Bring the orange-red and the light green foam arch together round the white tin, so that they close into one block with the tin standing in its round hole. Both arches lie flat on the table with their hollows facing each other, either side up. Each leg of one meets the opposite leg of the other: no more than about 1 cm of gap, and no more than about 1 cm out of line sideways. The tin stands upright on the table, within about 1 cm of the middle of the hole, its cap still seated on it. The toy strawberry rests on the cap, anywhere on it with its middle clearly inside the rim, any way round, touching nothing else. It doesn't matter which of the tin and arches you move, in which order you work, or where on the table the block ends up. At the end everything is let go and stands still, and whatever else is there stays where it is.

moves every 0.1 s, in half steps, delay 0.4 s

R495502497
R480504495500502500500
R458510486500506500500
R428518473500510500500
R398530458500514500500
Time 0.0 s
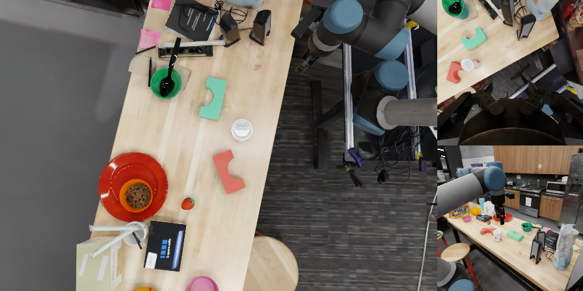C584 R564771343499600501566500575085

R372542438498518499500
R349558413498522499500
R332574385498526499500
R322592355498528499500
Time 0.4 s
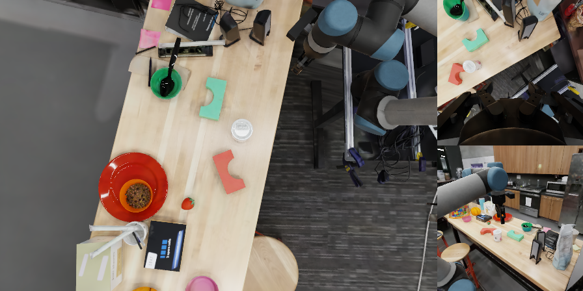C584 R560772342499600501568500574085

R320612323498530499500
R363592353498524499500
R370608330498524499500
R381622309499524497500
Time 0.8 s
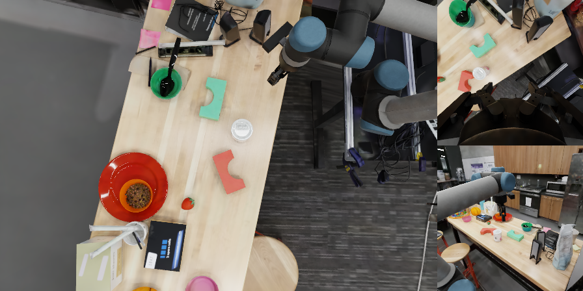C584 R540779331499600500575501566085

R409600343501520498500
R414620314501522498500
R425636293501524498500
R444612331500518500500
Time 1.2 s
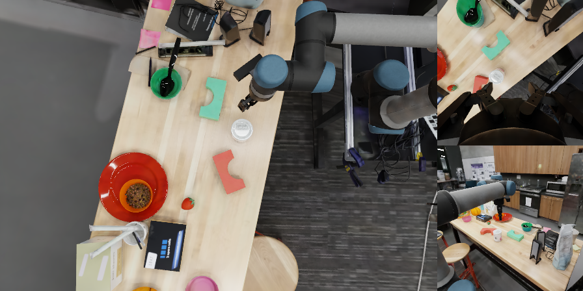C584 R522791311499600500581501558085

R453628309500520500500
R467636298500520500500
R479648286501522498500
R489620329501516498500
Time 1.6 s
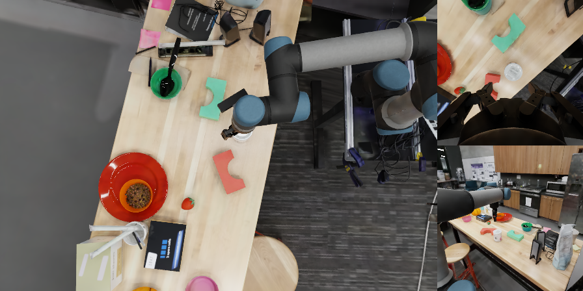C584 R512805289499600500586500550085

R499618336501516498500
R509610352501514498500
R512600368500512500500
R512580394500510500500
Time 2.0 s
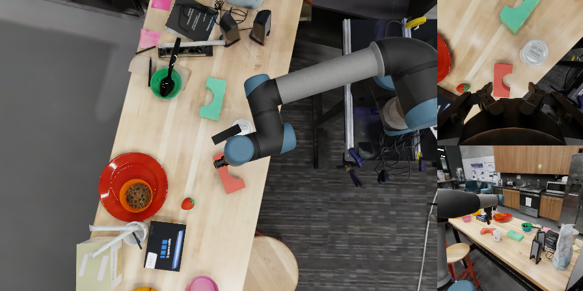C584 R508820266499600500590500543085

R511556429500506500500
R508536457
R504522478
R504512488
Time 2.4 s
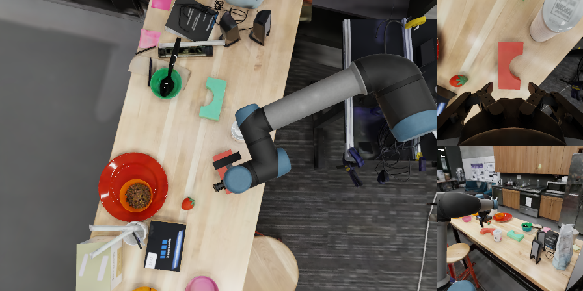C584 R508832249500600500593500538085

R503508495
R501506498
hold
hold
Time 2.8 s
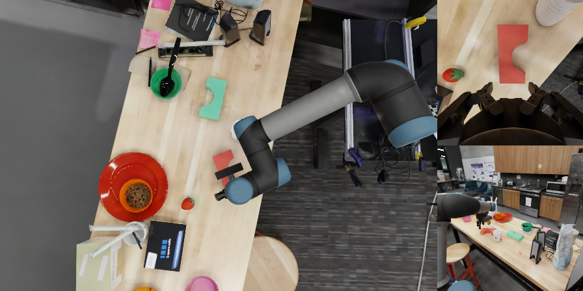C584 R509836244499600500593500537085

hold
hold
hold
R503504508
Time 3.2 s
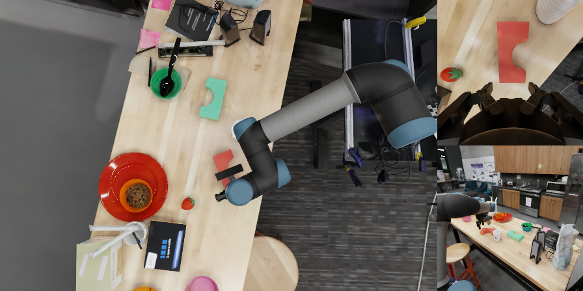C584 R509837244500600500593500536085

R504510513
R504522513
R504530511
R503536508
R502542505
R502546505
R503550504
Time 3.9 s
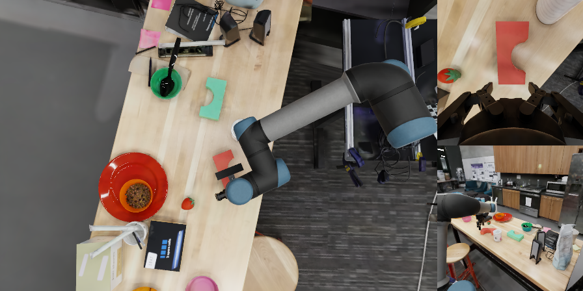C584 R510839245500600500593500537085

R501542503
R501536503
R501528503
R501520503
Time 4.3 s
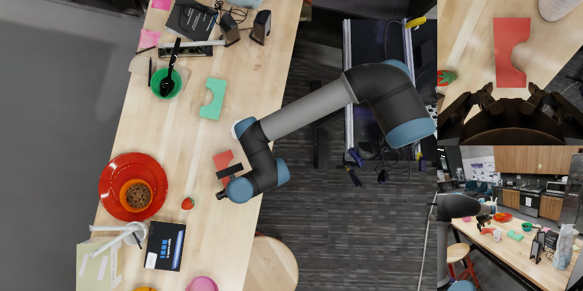C584 R510843245500600500593500537085

R501512503
R501508503501502498460
R503504504501502498460
R503502504501502498460
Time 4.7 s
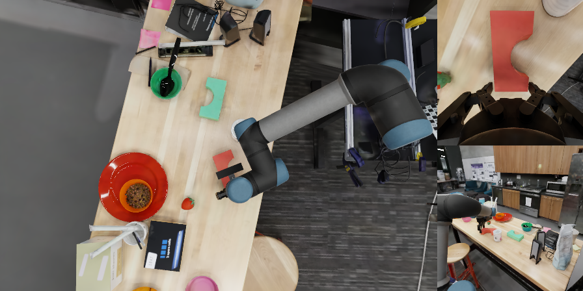C584 R510847245499600500593500537085

hold
R501492503500500500460
R501482503500500500460
R503482513500494500460
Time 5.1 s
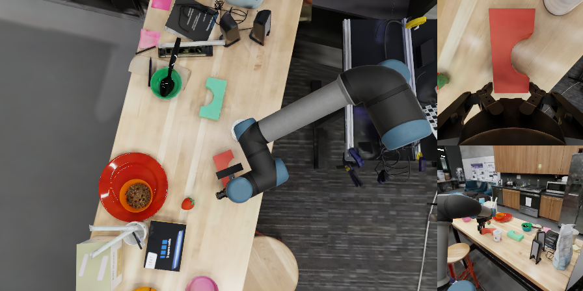C584 R510848245500600500593500536079

R502482523500490500460
R501484534500486500490
R502486541499482502490
R502488546499480502490
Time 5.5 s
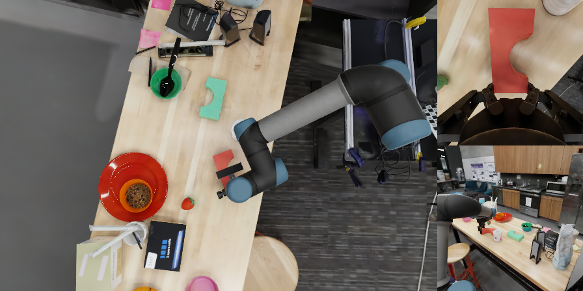C584 R510848245500600500593500536068

R502488546499480502490
R501488547499480502490
R501488547499480502490
R501488547499480502490
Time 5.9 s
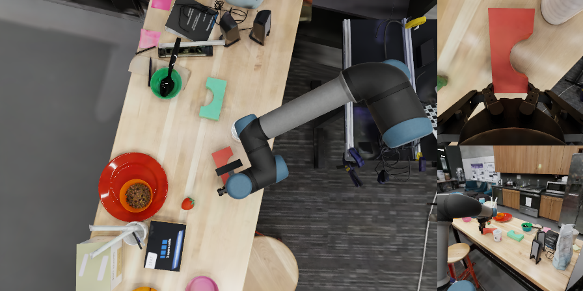C584 R510847250501600501591499541068

R501488547499480502490
R499486547498480504490
R499486547498480504490
R499486547498480504490
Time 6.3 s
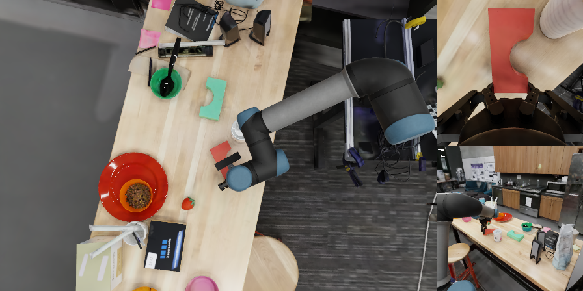C584 R511847255501600501588499548068

R499488547498480504490
R499488547499480502460
R499488547499478502460
R501488547499478502460
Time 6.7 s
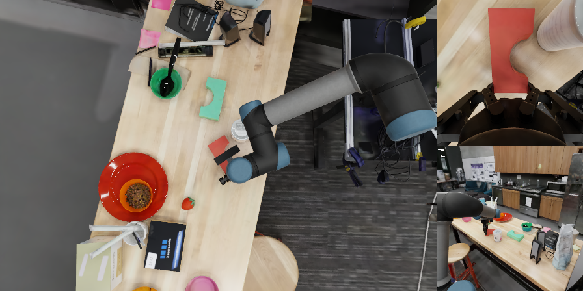C584 R511847261501600501584499555069

R500488545499480502490
R508488542498484504490
R516490539498490504460
R524490537498494504460
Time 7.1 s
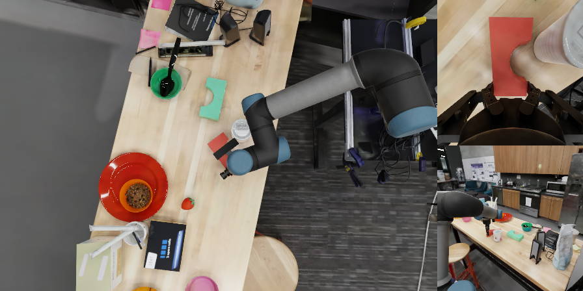C584 R511847267501600501578499562071

R529490532499496502460
R531492531
R532496530
R532498530
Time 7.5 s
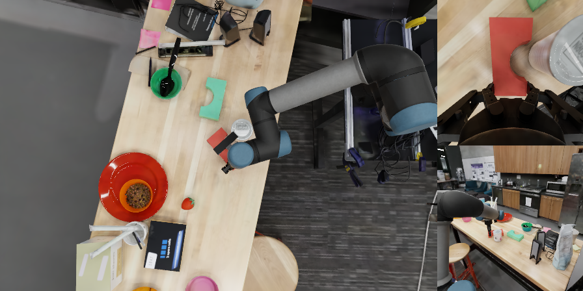C584 R513847273501600500574499567068

R532502530
R526504524
R520506519
R514506512
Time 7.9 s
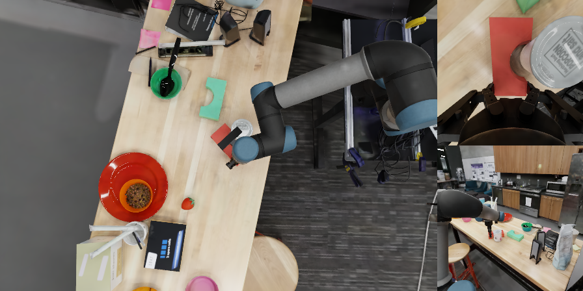C584 R517847276501600500574499567068

R510504507
R506504505500500500517
R507502504500500500517
R505502503500500500517
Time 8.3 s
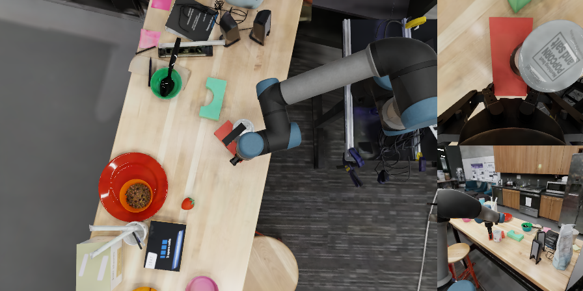C584 R519847279500600500574500567068

R505502503501500498517
R505460503501500498515
R504416502
R502376501
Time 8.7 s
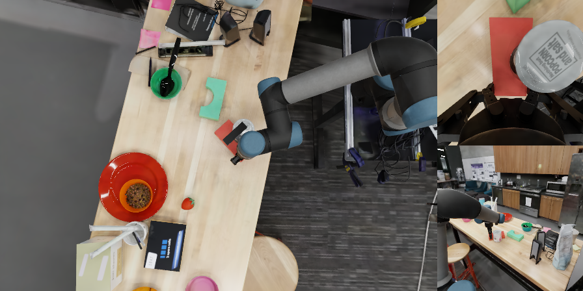C584 R520847279500600500574500567069

R498346499
R498330499
R498322499
R498320499
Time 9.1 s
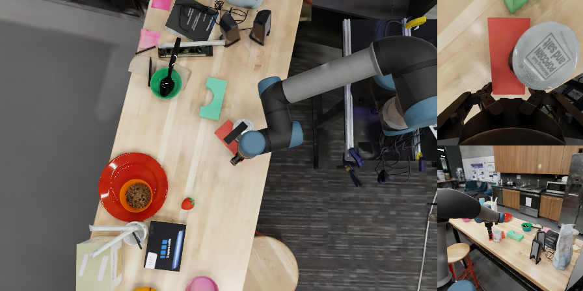C584 R520844280501600500574499567085

R498358499
R498358499
R498388499498500504475
R498408499498500504475
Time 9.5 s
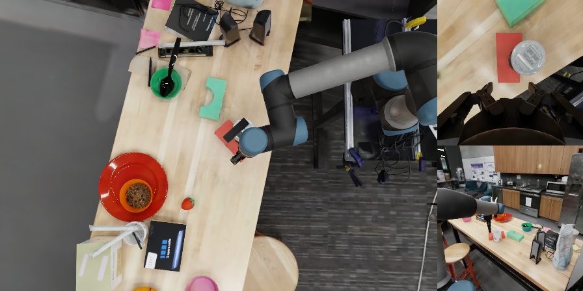C584 R520827280502600500574499567085

R498434499498500504475
R498456499
R498472499499500502487
R498480499
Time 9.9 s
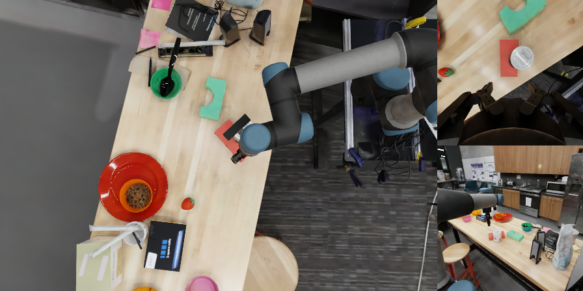C584 R520810280501600500574499567085

R499486497
R501490498
R501496498
hold
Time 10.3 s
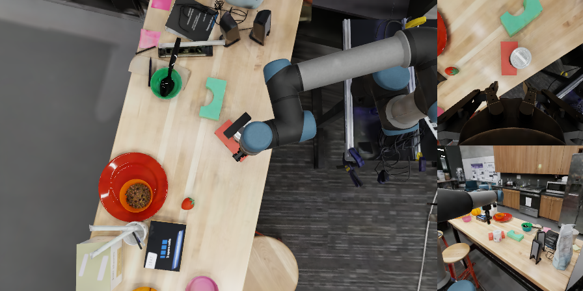C584 R520805280501600500574499567060

hold
R500504500
R500504500
R500504500
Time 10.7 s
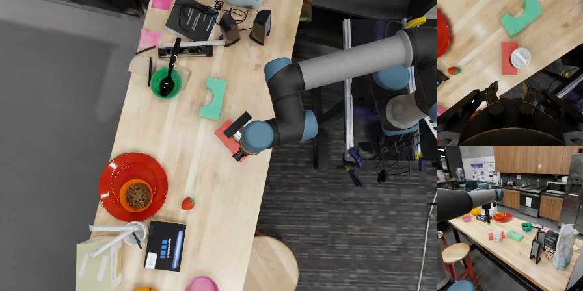C584 R520804280500600500574500567060

R500504500
R500504500
R500504500
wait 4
R491508509500506500500
R470528534500522500500
R438556574500546500500
R408586622500574500500
R385614668500600500500
R376634704500616500500
R404610669500594500500
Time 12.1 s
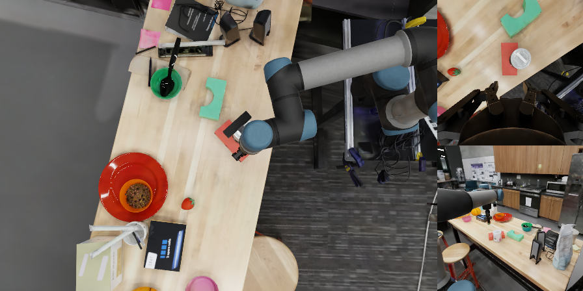C584 R519805281500600500576500565060

R412614680500598500500
R426610680500594500500
R437606674500590500500
R454588647500574500500
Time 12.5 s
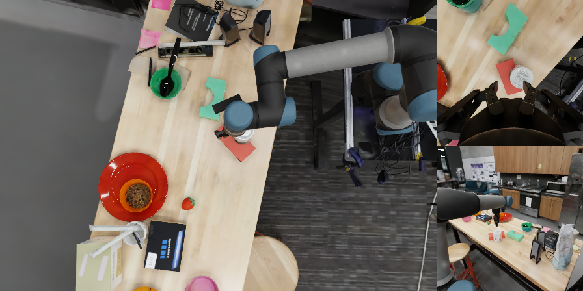C584 R507817298500600500594500534060

R471562604500552500500
R484538564500532500500
R491520536501518498500
R496510518501508498500
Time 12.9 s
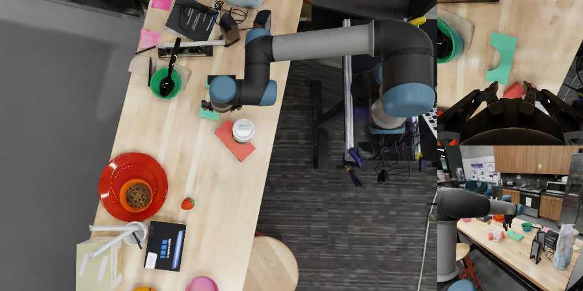C584 R496832321500600500600500492060

R499506511
R499502506
R499500506
hold
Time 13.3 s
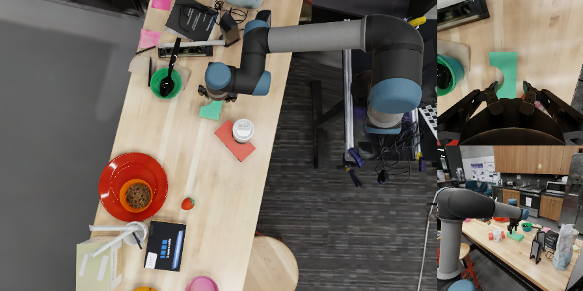C584 R494836328500600500598500479060

hold
hold
hold
hold
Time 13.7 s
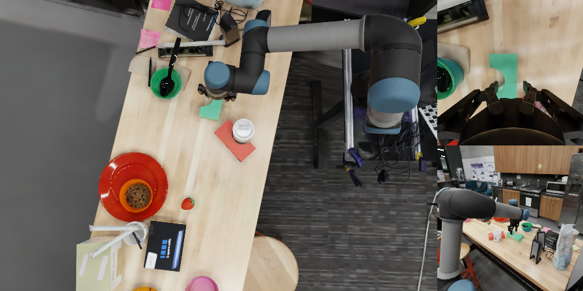C584 R494837329500600500598500478060

hold
R500512496
R501524494
R501530494
R501538494
R502544496
R502548496
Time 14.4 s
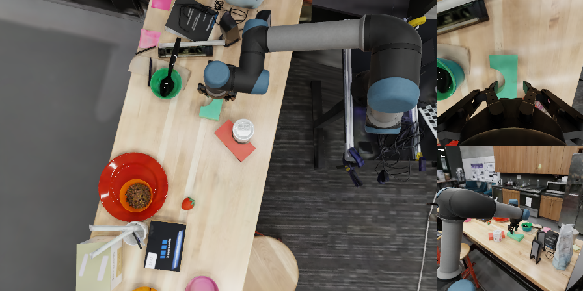C584 R494837329501600500598500478060

R502550496
R502546496
R502540496
R502532496
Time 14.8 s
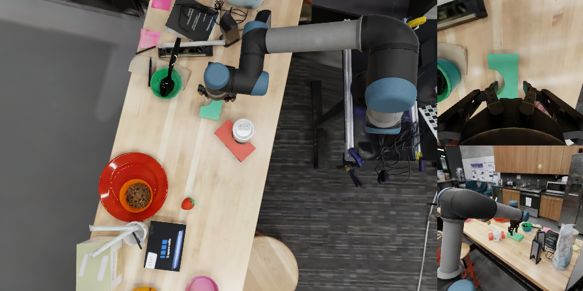C584 R494840329501600500598500478060

R502522496
R502514496
R502508496499500502460
R502504496499500502460
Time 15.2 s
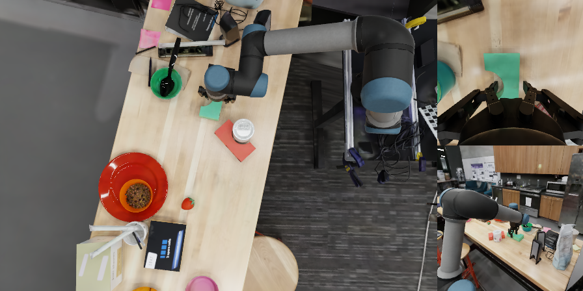C584 R494846329501600500598500478060

R502502496500500500460
hold
R499464497500500500460
R500428500500500500465
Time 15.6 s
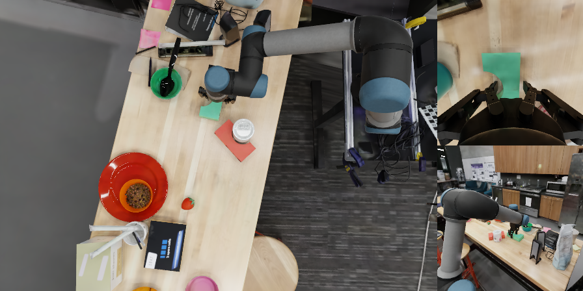C584 R494847329500600500598500478060

R500394500500500500468
R499368502500500500467
R499356502500500500467
R499350502
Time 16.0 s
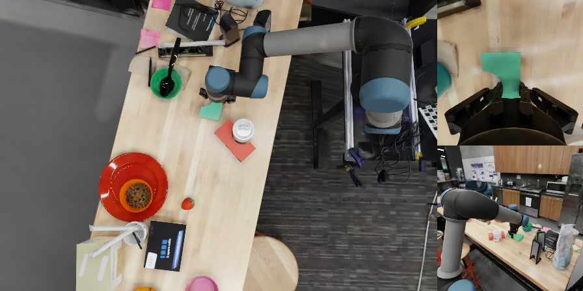C584 R494847329501600500598499478032

R499372502
R500398500
R500430500
R500454500
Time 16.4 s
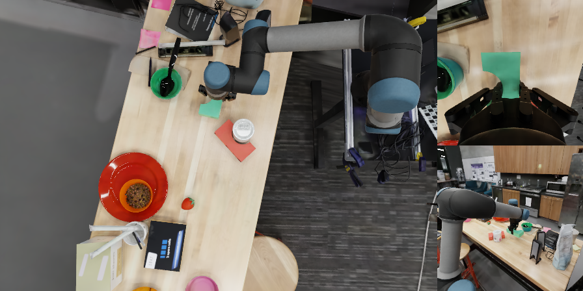C584 R494834329501600500598499478032

R500470500
R499480502
R499486502
R499492502
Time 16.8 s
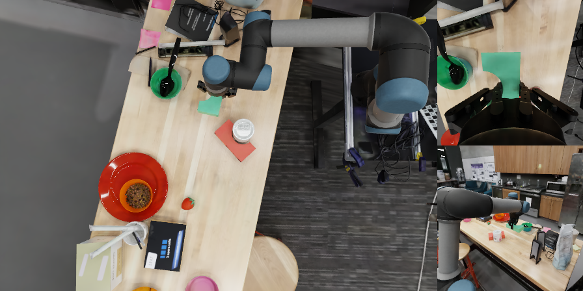C584 R494823329501600500598499478032

hold
hold
hold
R502504501
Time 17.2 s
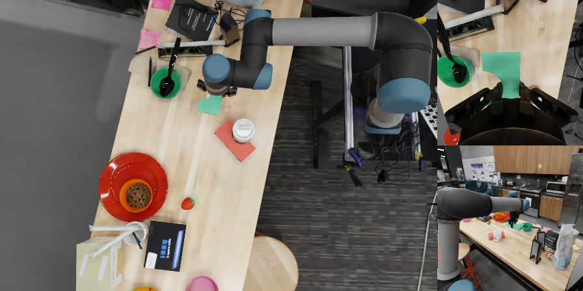C584 R494819328501600500598499478032

R502504501
R500504500
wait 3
R505502498500496500490
R521498493500486500490
R544496484500470500490
R572490473500452500490
R597488462500436500490
R622488453499420502490
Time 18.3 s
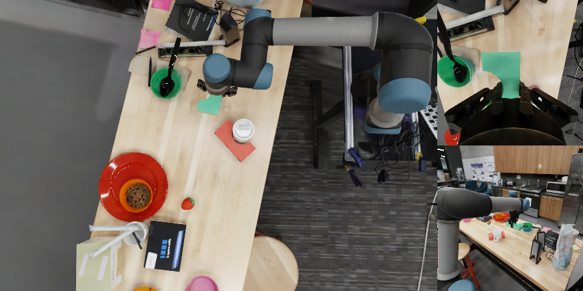C584 R495819328501600500598499479032

R640490449499410502490
R650496445499404502490
R654500447500402500490
R649506452500406500490
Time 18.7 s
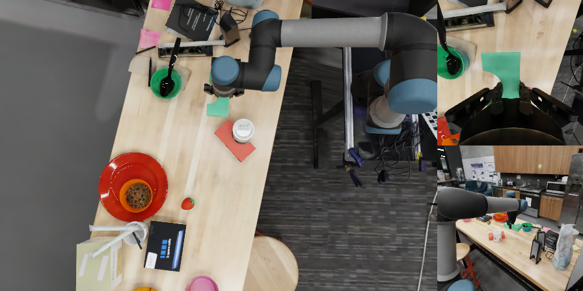C584 R502819326501600500600499496032

R637510459500414500490
R615512466500426500490
R589510475500444500490
R558506482500464500490
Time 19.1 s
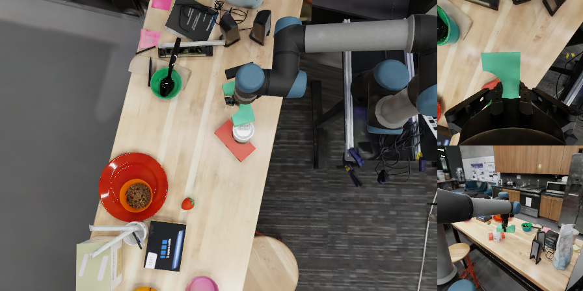C584 R519818320500600500594500533032

R534504490500478500490
R517500493500488500490
R509500496500494500490
R504500497
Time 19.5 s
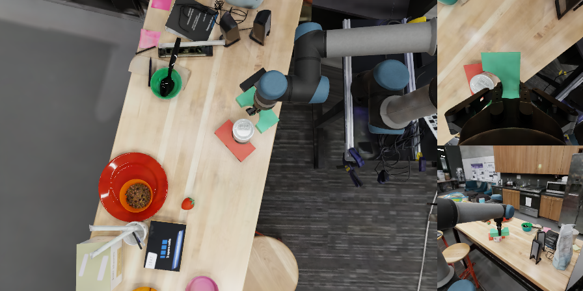C584 R534819316500600500578500563032

hold
hold
hold
hold
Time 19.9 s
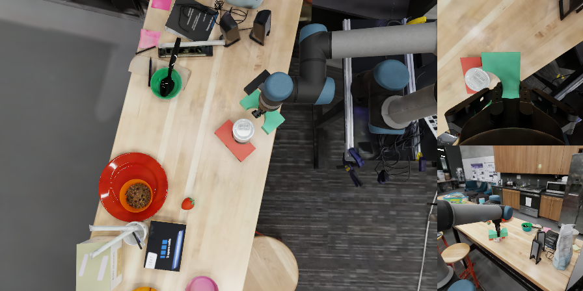C584 R536820315500600500575500566032

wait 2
R500510500
R500522500
R500534500
R500544500
R500550500
R500552500
R500550500
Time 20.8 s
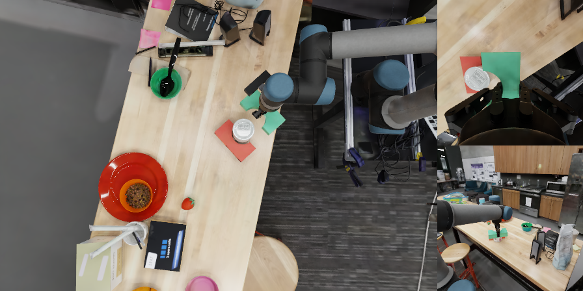C584 R536821315500600500575500567032

R500550500
R500552500
R500554500
R500554500
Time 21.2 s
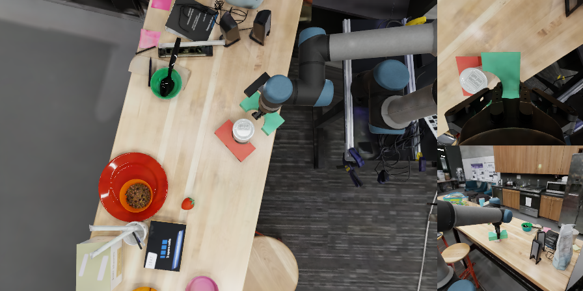C584 R536825315500600500574500567032

R500554500
R500554500
R500552500
R500552500
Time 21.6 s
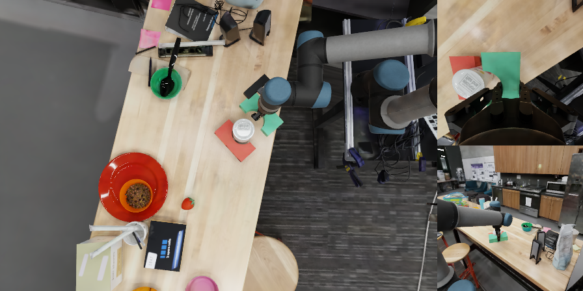C584 R536831315500600500574500567032

R500552500
R500552500
R502554501
R502548501
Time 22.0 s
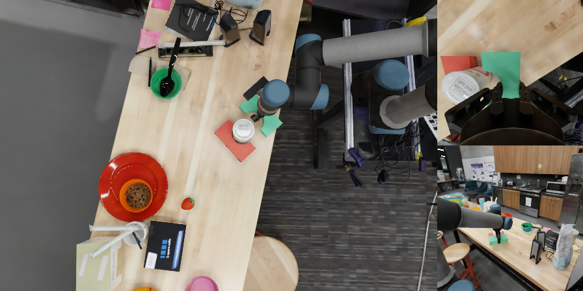C584 R536838315500600500574500567032

R502540501
R500534500
R500524500
R500516500
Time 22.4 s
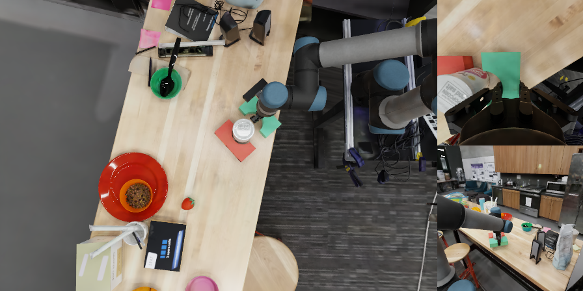C584 R536842315500600500574500567032

R500510500500500500519
R500506500500500500519
R500504500500500500519
R500502500500500500519
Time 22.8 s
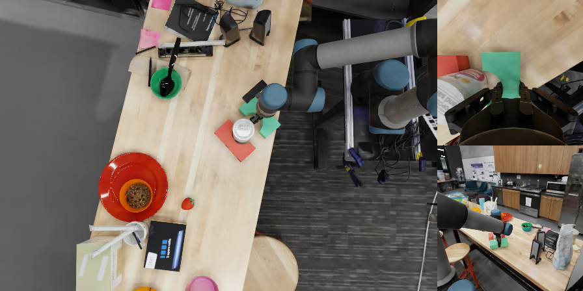C584 R536846315500600500574500567032

R502476501501500498517
R503448504
R509444509
R515448514
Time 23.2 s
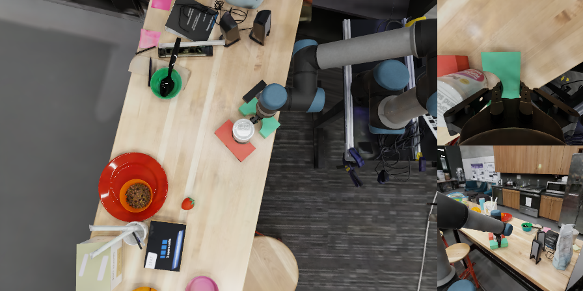C584 R536847315500600500574500567049

R522462522
R529476528
R533486532
R537494534
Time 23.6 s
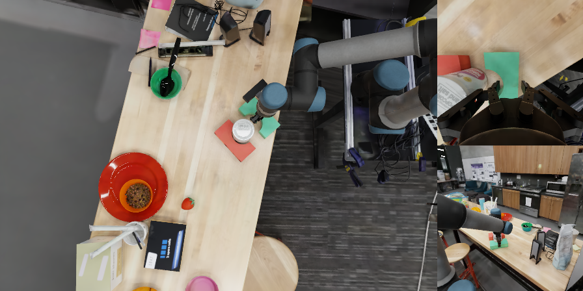C584 R537843315501600500574500567052

R530496529
R530498529
R532498530
R536500531
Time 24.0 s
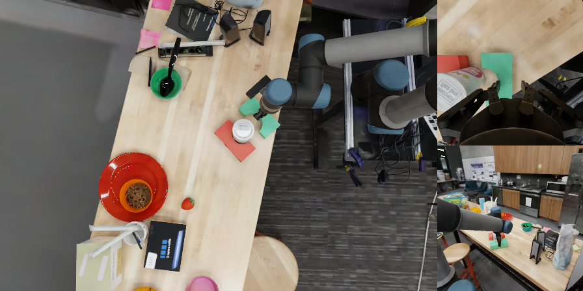C584 R540840318500600500574500567052

R537500534
R530500529
R530504529
R531508527
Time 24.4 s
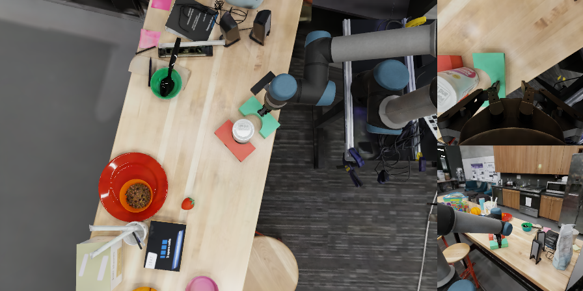C584 R543840321500600500574500567052

R525518521
R517528515
R510536512
R504540506
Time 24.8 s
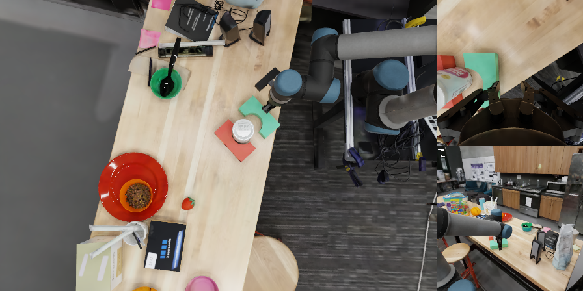C584 R547841324500600500574500567052

R493534496
R484524487
R474516480
R468510475
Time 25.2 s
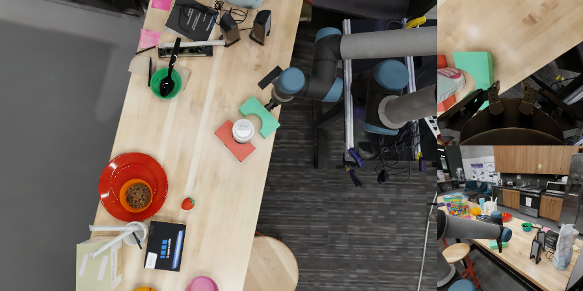C584 R550844326500600500574500567052

R466504474
R464502473
R463500470
R462500470
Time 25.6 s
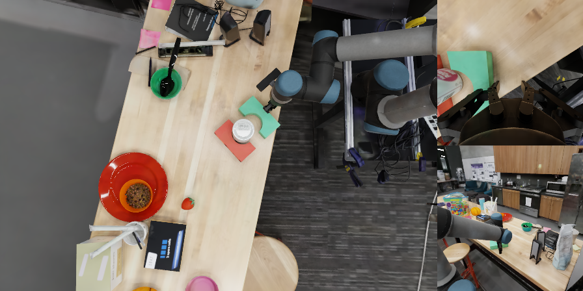C584 R548847325501600500574500567052

R460500469
R463500470
R464500473
R466498474
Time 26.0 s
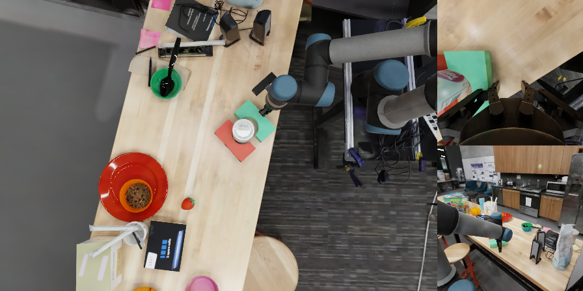C584 R544848321501600500574499567052

R472498479
R479498485
R489492495
R500486504
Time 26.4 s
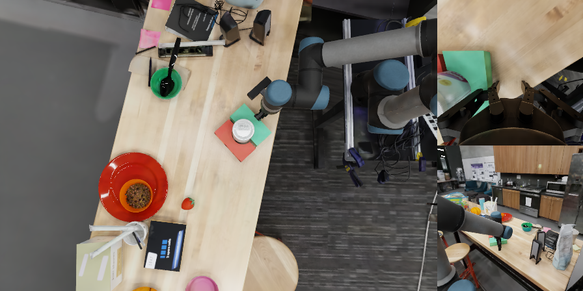C584 R540848318501600500574499567052

R504444506
R504406506
R502370505
R500346504
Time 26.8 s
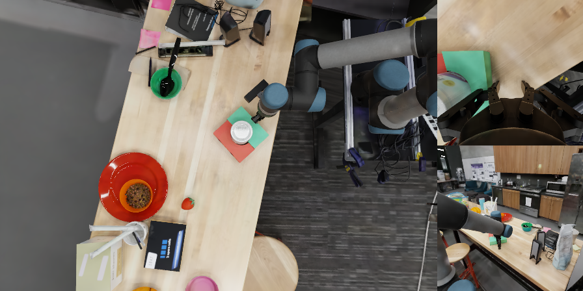C584 R538848316501600500574499567052

R500366504499502502518
R501392503499502502518
R501428503499502502518
R499456502500500500518
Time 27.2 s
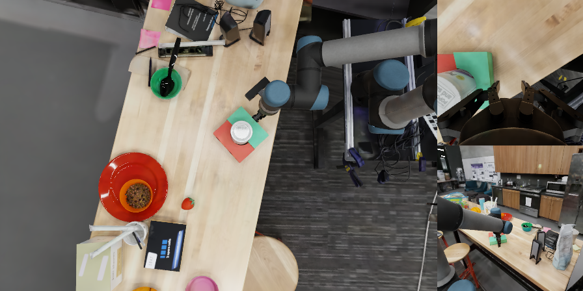C584 R539840316501600500574499567052

R499474502500500500507
R499484502
R499488502
R499490502
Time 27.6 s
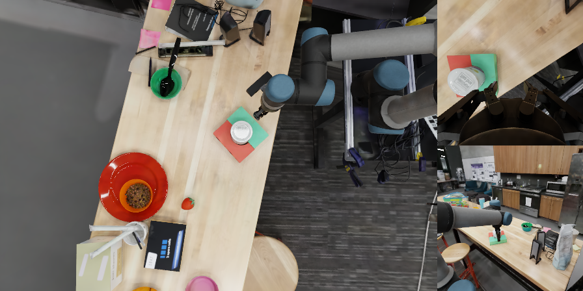C584 R539827316500600500575500567066

R499492502
R499494502
hold
hold
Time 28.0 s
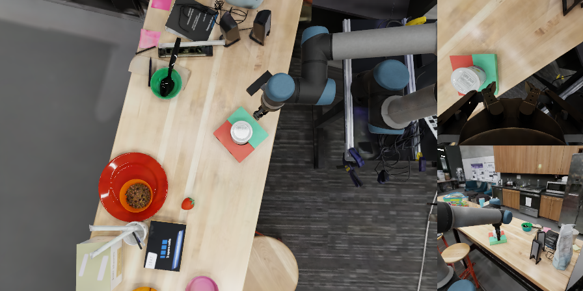C584 R539825316501600500575500567070

hold
hold
hold
R495500497
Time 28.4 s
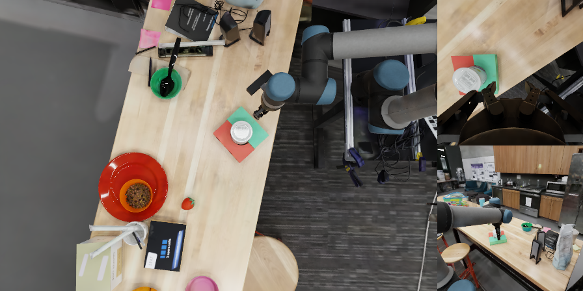C584 R538824317500600500575500567070

R479494492500492500500
R455486482500484500500
R425476467500472500500
R394470452500462500500
R365466430500450500500
R341464412500440500500
R323468389500432500500
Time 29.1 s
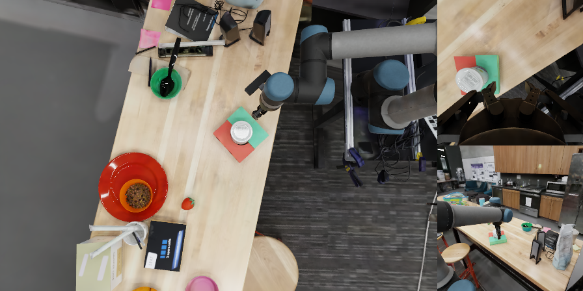C584 R535823316500600500572500569070

R309476367501424498500
R304488346501420498500
R305504327501414498500
R353510360501434498500
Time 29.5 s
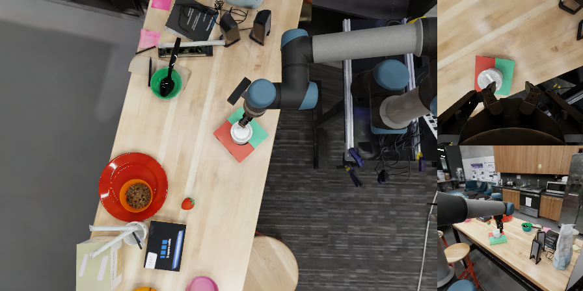C584 R518818308500600500556500583070

R360524347501432498500
R368536334501430498500
R370550312501424498500
R378562296501420498500
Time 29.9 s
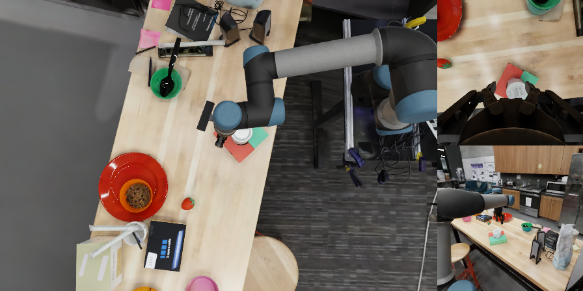C584 R495815290500600500526500597070

R393574290500420500500
R413582293500422500500
R435586304501428498500
R453586322501434498500
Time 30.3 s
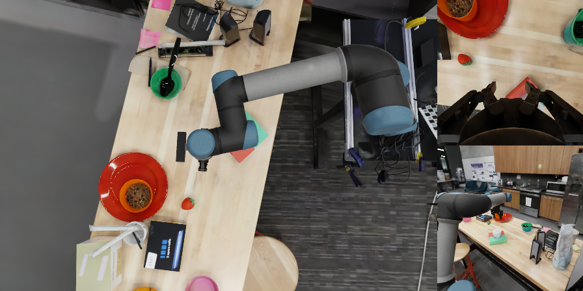C584 R479819271500600500497500600070

R470580346501444498500
R482570375501454498500
R490556408501466498500
R497540438501478498500
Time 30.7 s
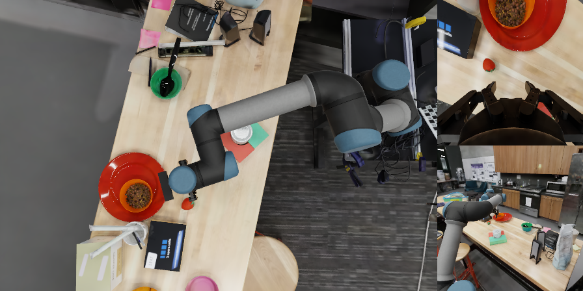C584 R468827247499600500466500594070

R501528462501488498500
R502520479499494497500
R504516488
R504514493
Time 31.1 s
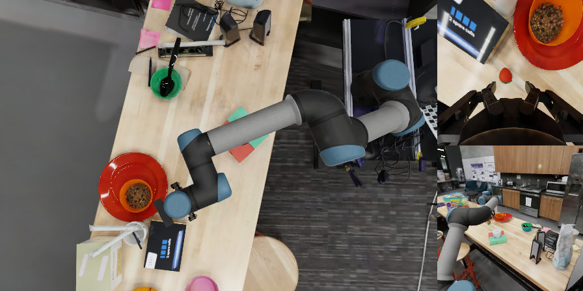C584 R465833233499600500450500587070

R504512493
R503510495
R502508496
R501504498
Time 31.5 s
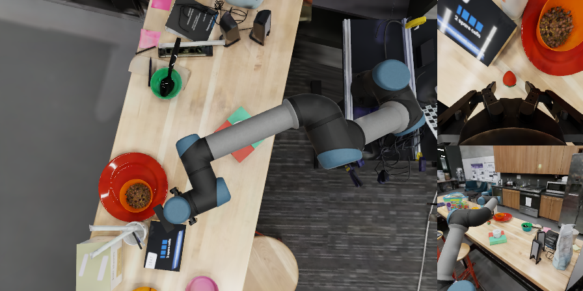C584 R465835231500600500448500585070

hold
hold
hold
hold
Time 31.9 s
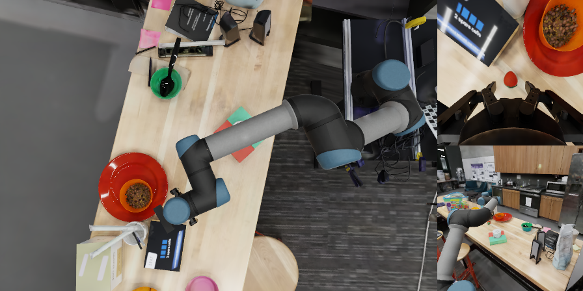C584 R466836231501600500448501585070

R501506503
R503516504
R503528504
R501534503
R499536502
R499538502
R499538502
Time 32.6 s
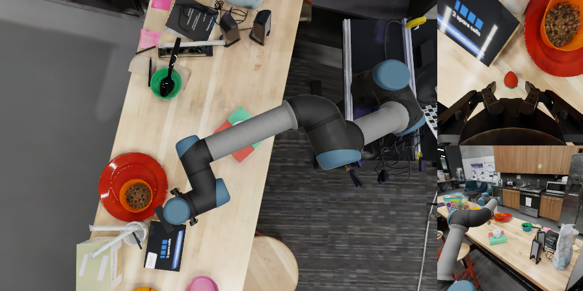C584 R466837231501600500448501585070

R499538502
R497536501
R497534501
R497530501
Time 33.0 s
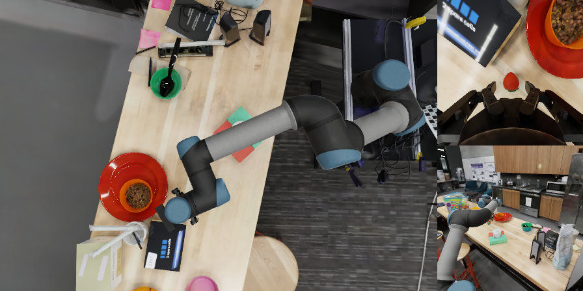C584 R466842231501600500448501585070

R499528502
R499520502
R499514502
R499508502502500501460
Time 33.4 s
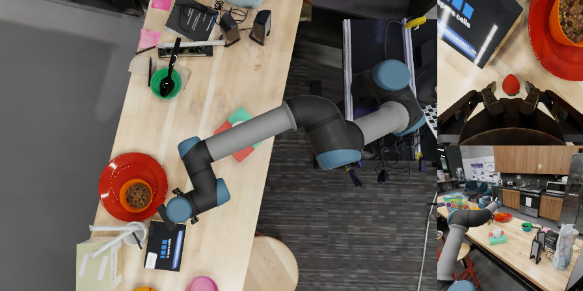C584 R466847231501600500448501585070

R499504502502500501460
R499504502502500501460
R499502502
R500480500500500500460
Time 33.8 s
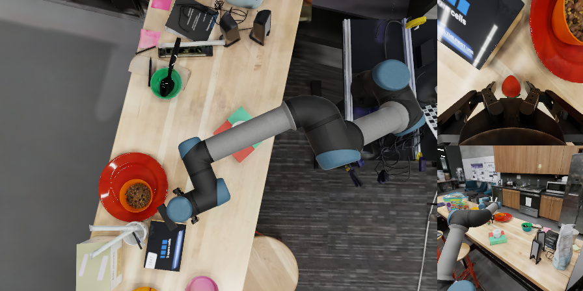C584 R466849231501600500448501585070

R500458500500500500460
R500450500500500500462
R500446500500500500462
R500454500499500502462
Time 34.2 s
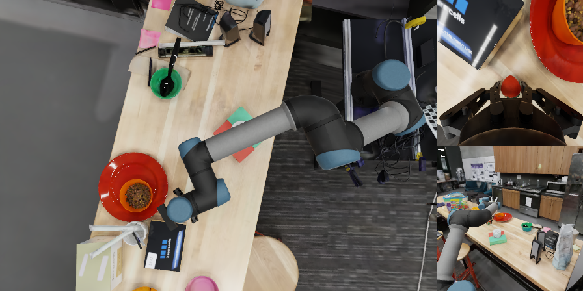C584 R466849231500600500447500585041

R501464498
R501472498
R501476498
R500478500
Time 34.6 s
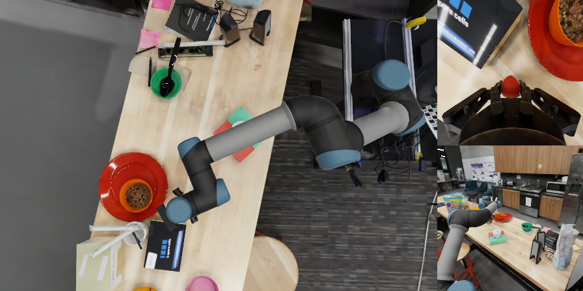C584 R466846231501600501447500585038

R500480500
R500482500
R500486500
R500492500
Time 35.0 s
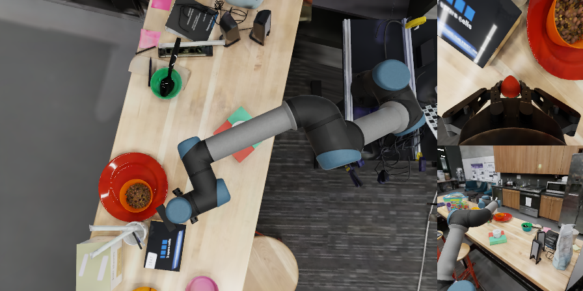C584 R466844231500600501447500585038

R500496500
hold
hold
hold
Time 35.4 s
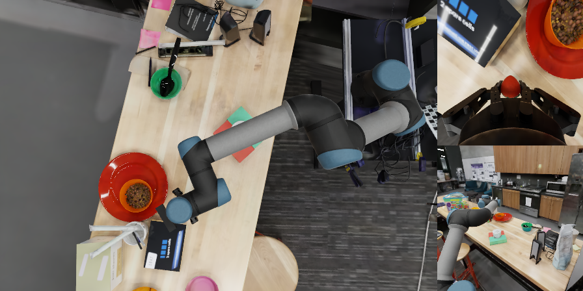C584 R466842231500600500447500585038

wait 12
R501498507
R504486524
R512470553
R523446588
R538424622
R557410654
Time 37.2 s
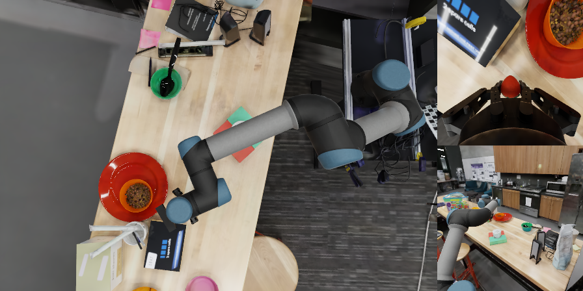C584 R466842231500600500447500585038

R581402677
R607404694
R632410702
R609432657
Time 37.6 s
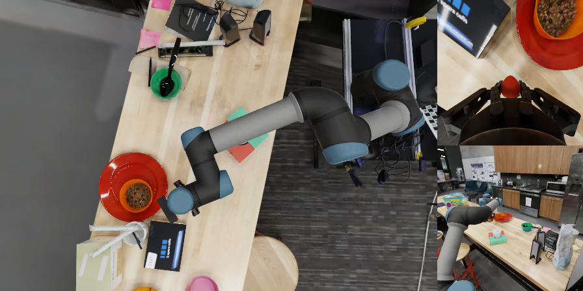C584 R469836242500600500448500585038

R624444654
R637456647
R654466648
R661474643
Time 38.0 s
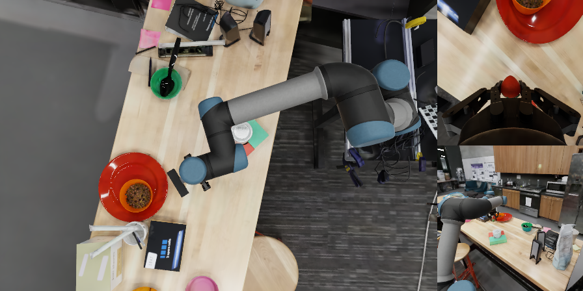C584 R479827262500600500448500585038

R657484628
R638492605
R606498575
R571498546
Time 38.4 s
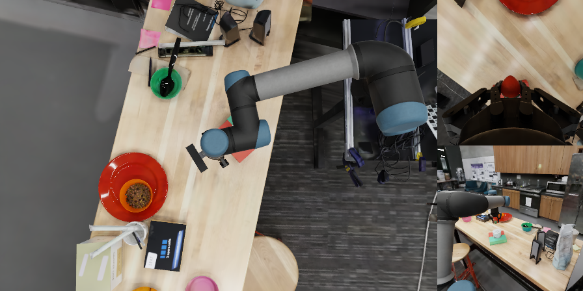C584 R497821282500600500448500585038

R543498526
R522498513
R513496506
R507496504
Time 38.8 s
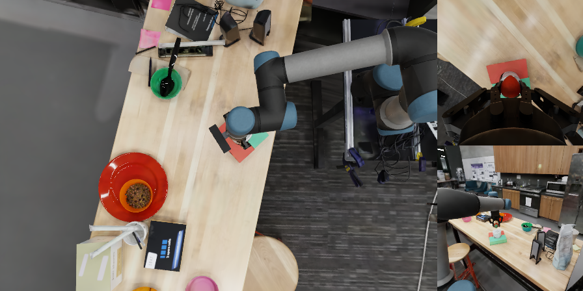C584 R511821293500600500448500585038

R504496502
R504496502
hold
hold
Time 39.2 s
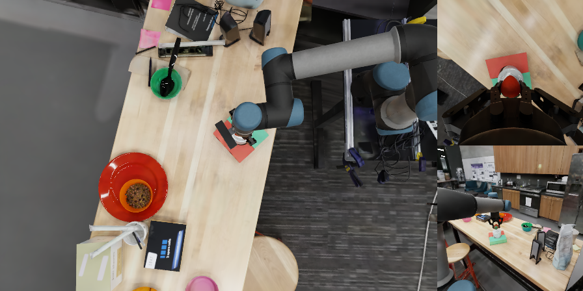C584 R515821296500600500448500585038

hold
hold
hold
hold
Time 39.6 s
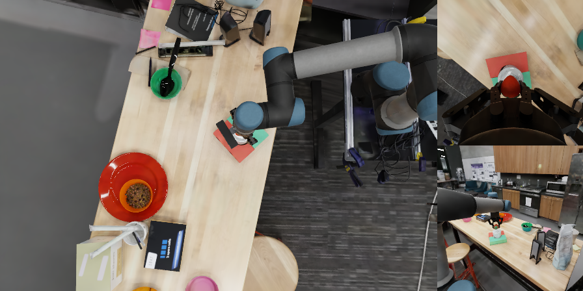C584 R515820296500600500447500585038

R498512499
R498524499
R498530499
R500536500
R500536500
R500532500
R500528500
R500520500
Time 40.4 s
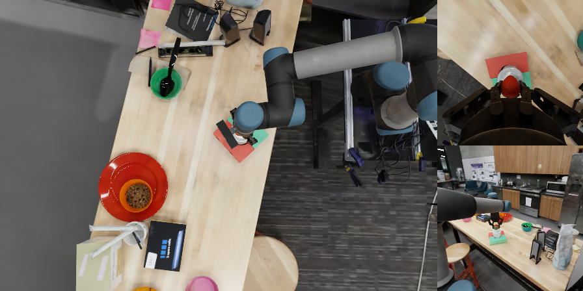C584 R515822296499600500447499585038

R500514500
R500510500499500497540
R500508500499500497540
R500506500499500497540
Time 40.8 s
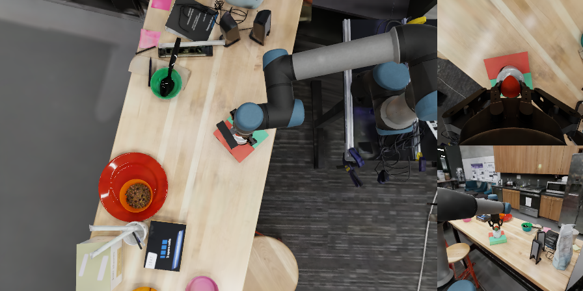C584 R515825296499600500447499585038

R500504500501500498540
R500466500501500498540
R500428500501500498528
R500392500500500500514
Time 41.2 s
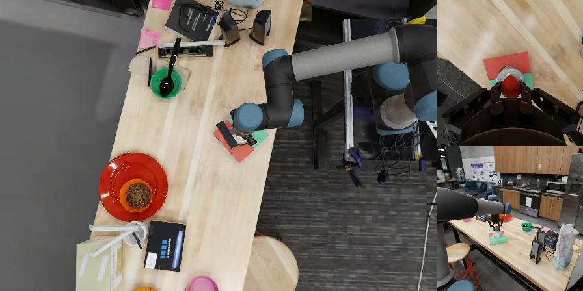C584 R515826296499600500447500585041

R500366500500500500507
R503388499
R503418499
R503448499
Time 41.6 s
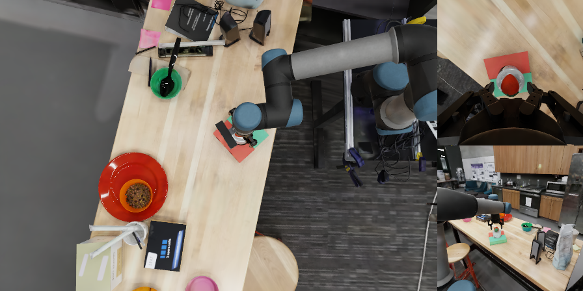C584 R515822296501600500447500585082

R502468501
R500480500
R500486500
R500492500
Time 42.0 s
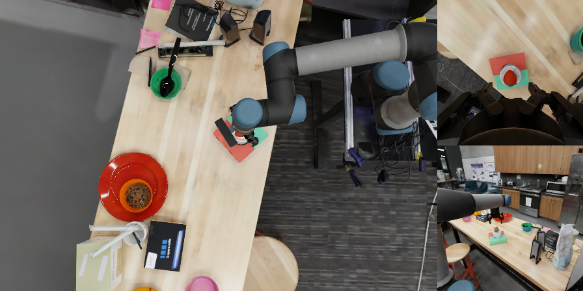C584 R515811296501600500447501585085

hold
hold
R500504500
R500506500
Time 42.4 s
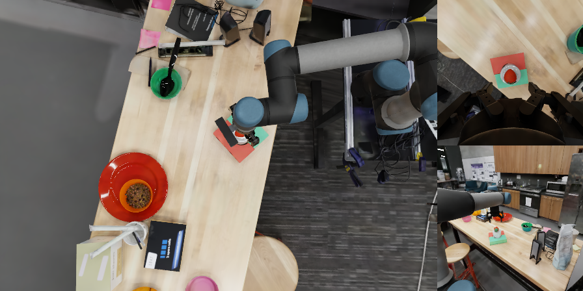C584 R515808296501600500447500585085

R500506500
R500506500
R500504500
hold
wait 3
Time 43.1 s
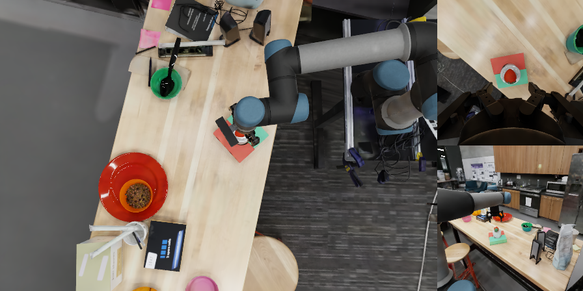C584 R515808296500600500447500585085

hold
hold
hold
hold
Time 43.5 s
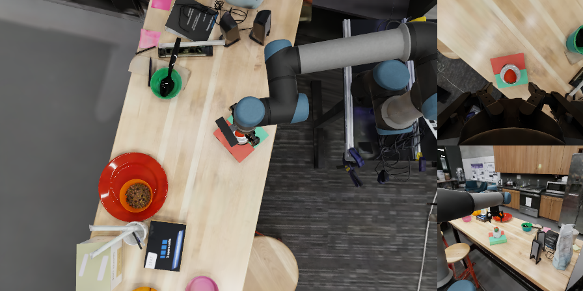C584 R515808296500600500447500585085

hold
hold
hold
hold
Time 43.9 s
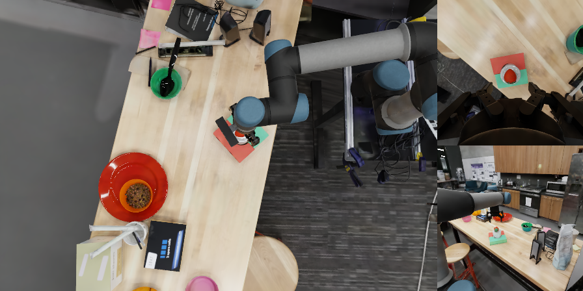C584 R515808296500600500447500585085

hold
hold
hold
hold
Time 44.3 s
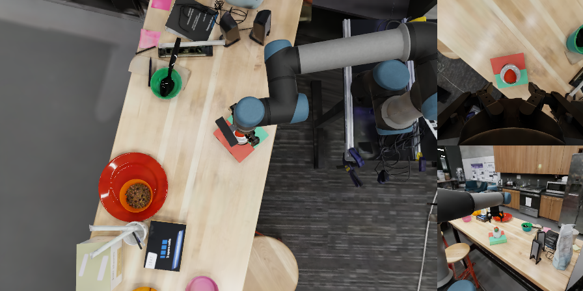C584 R515808296500600500447500585085

done
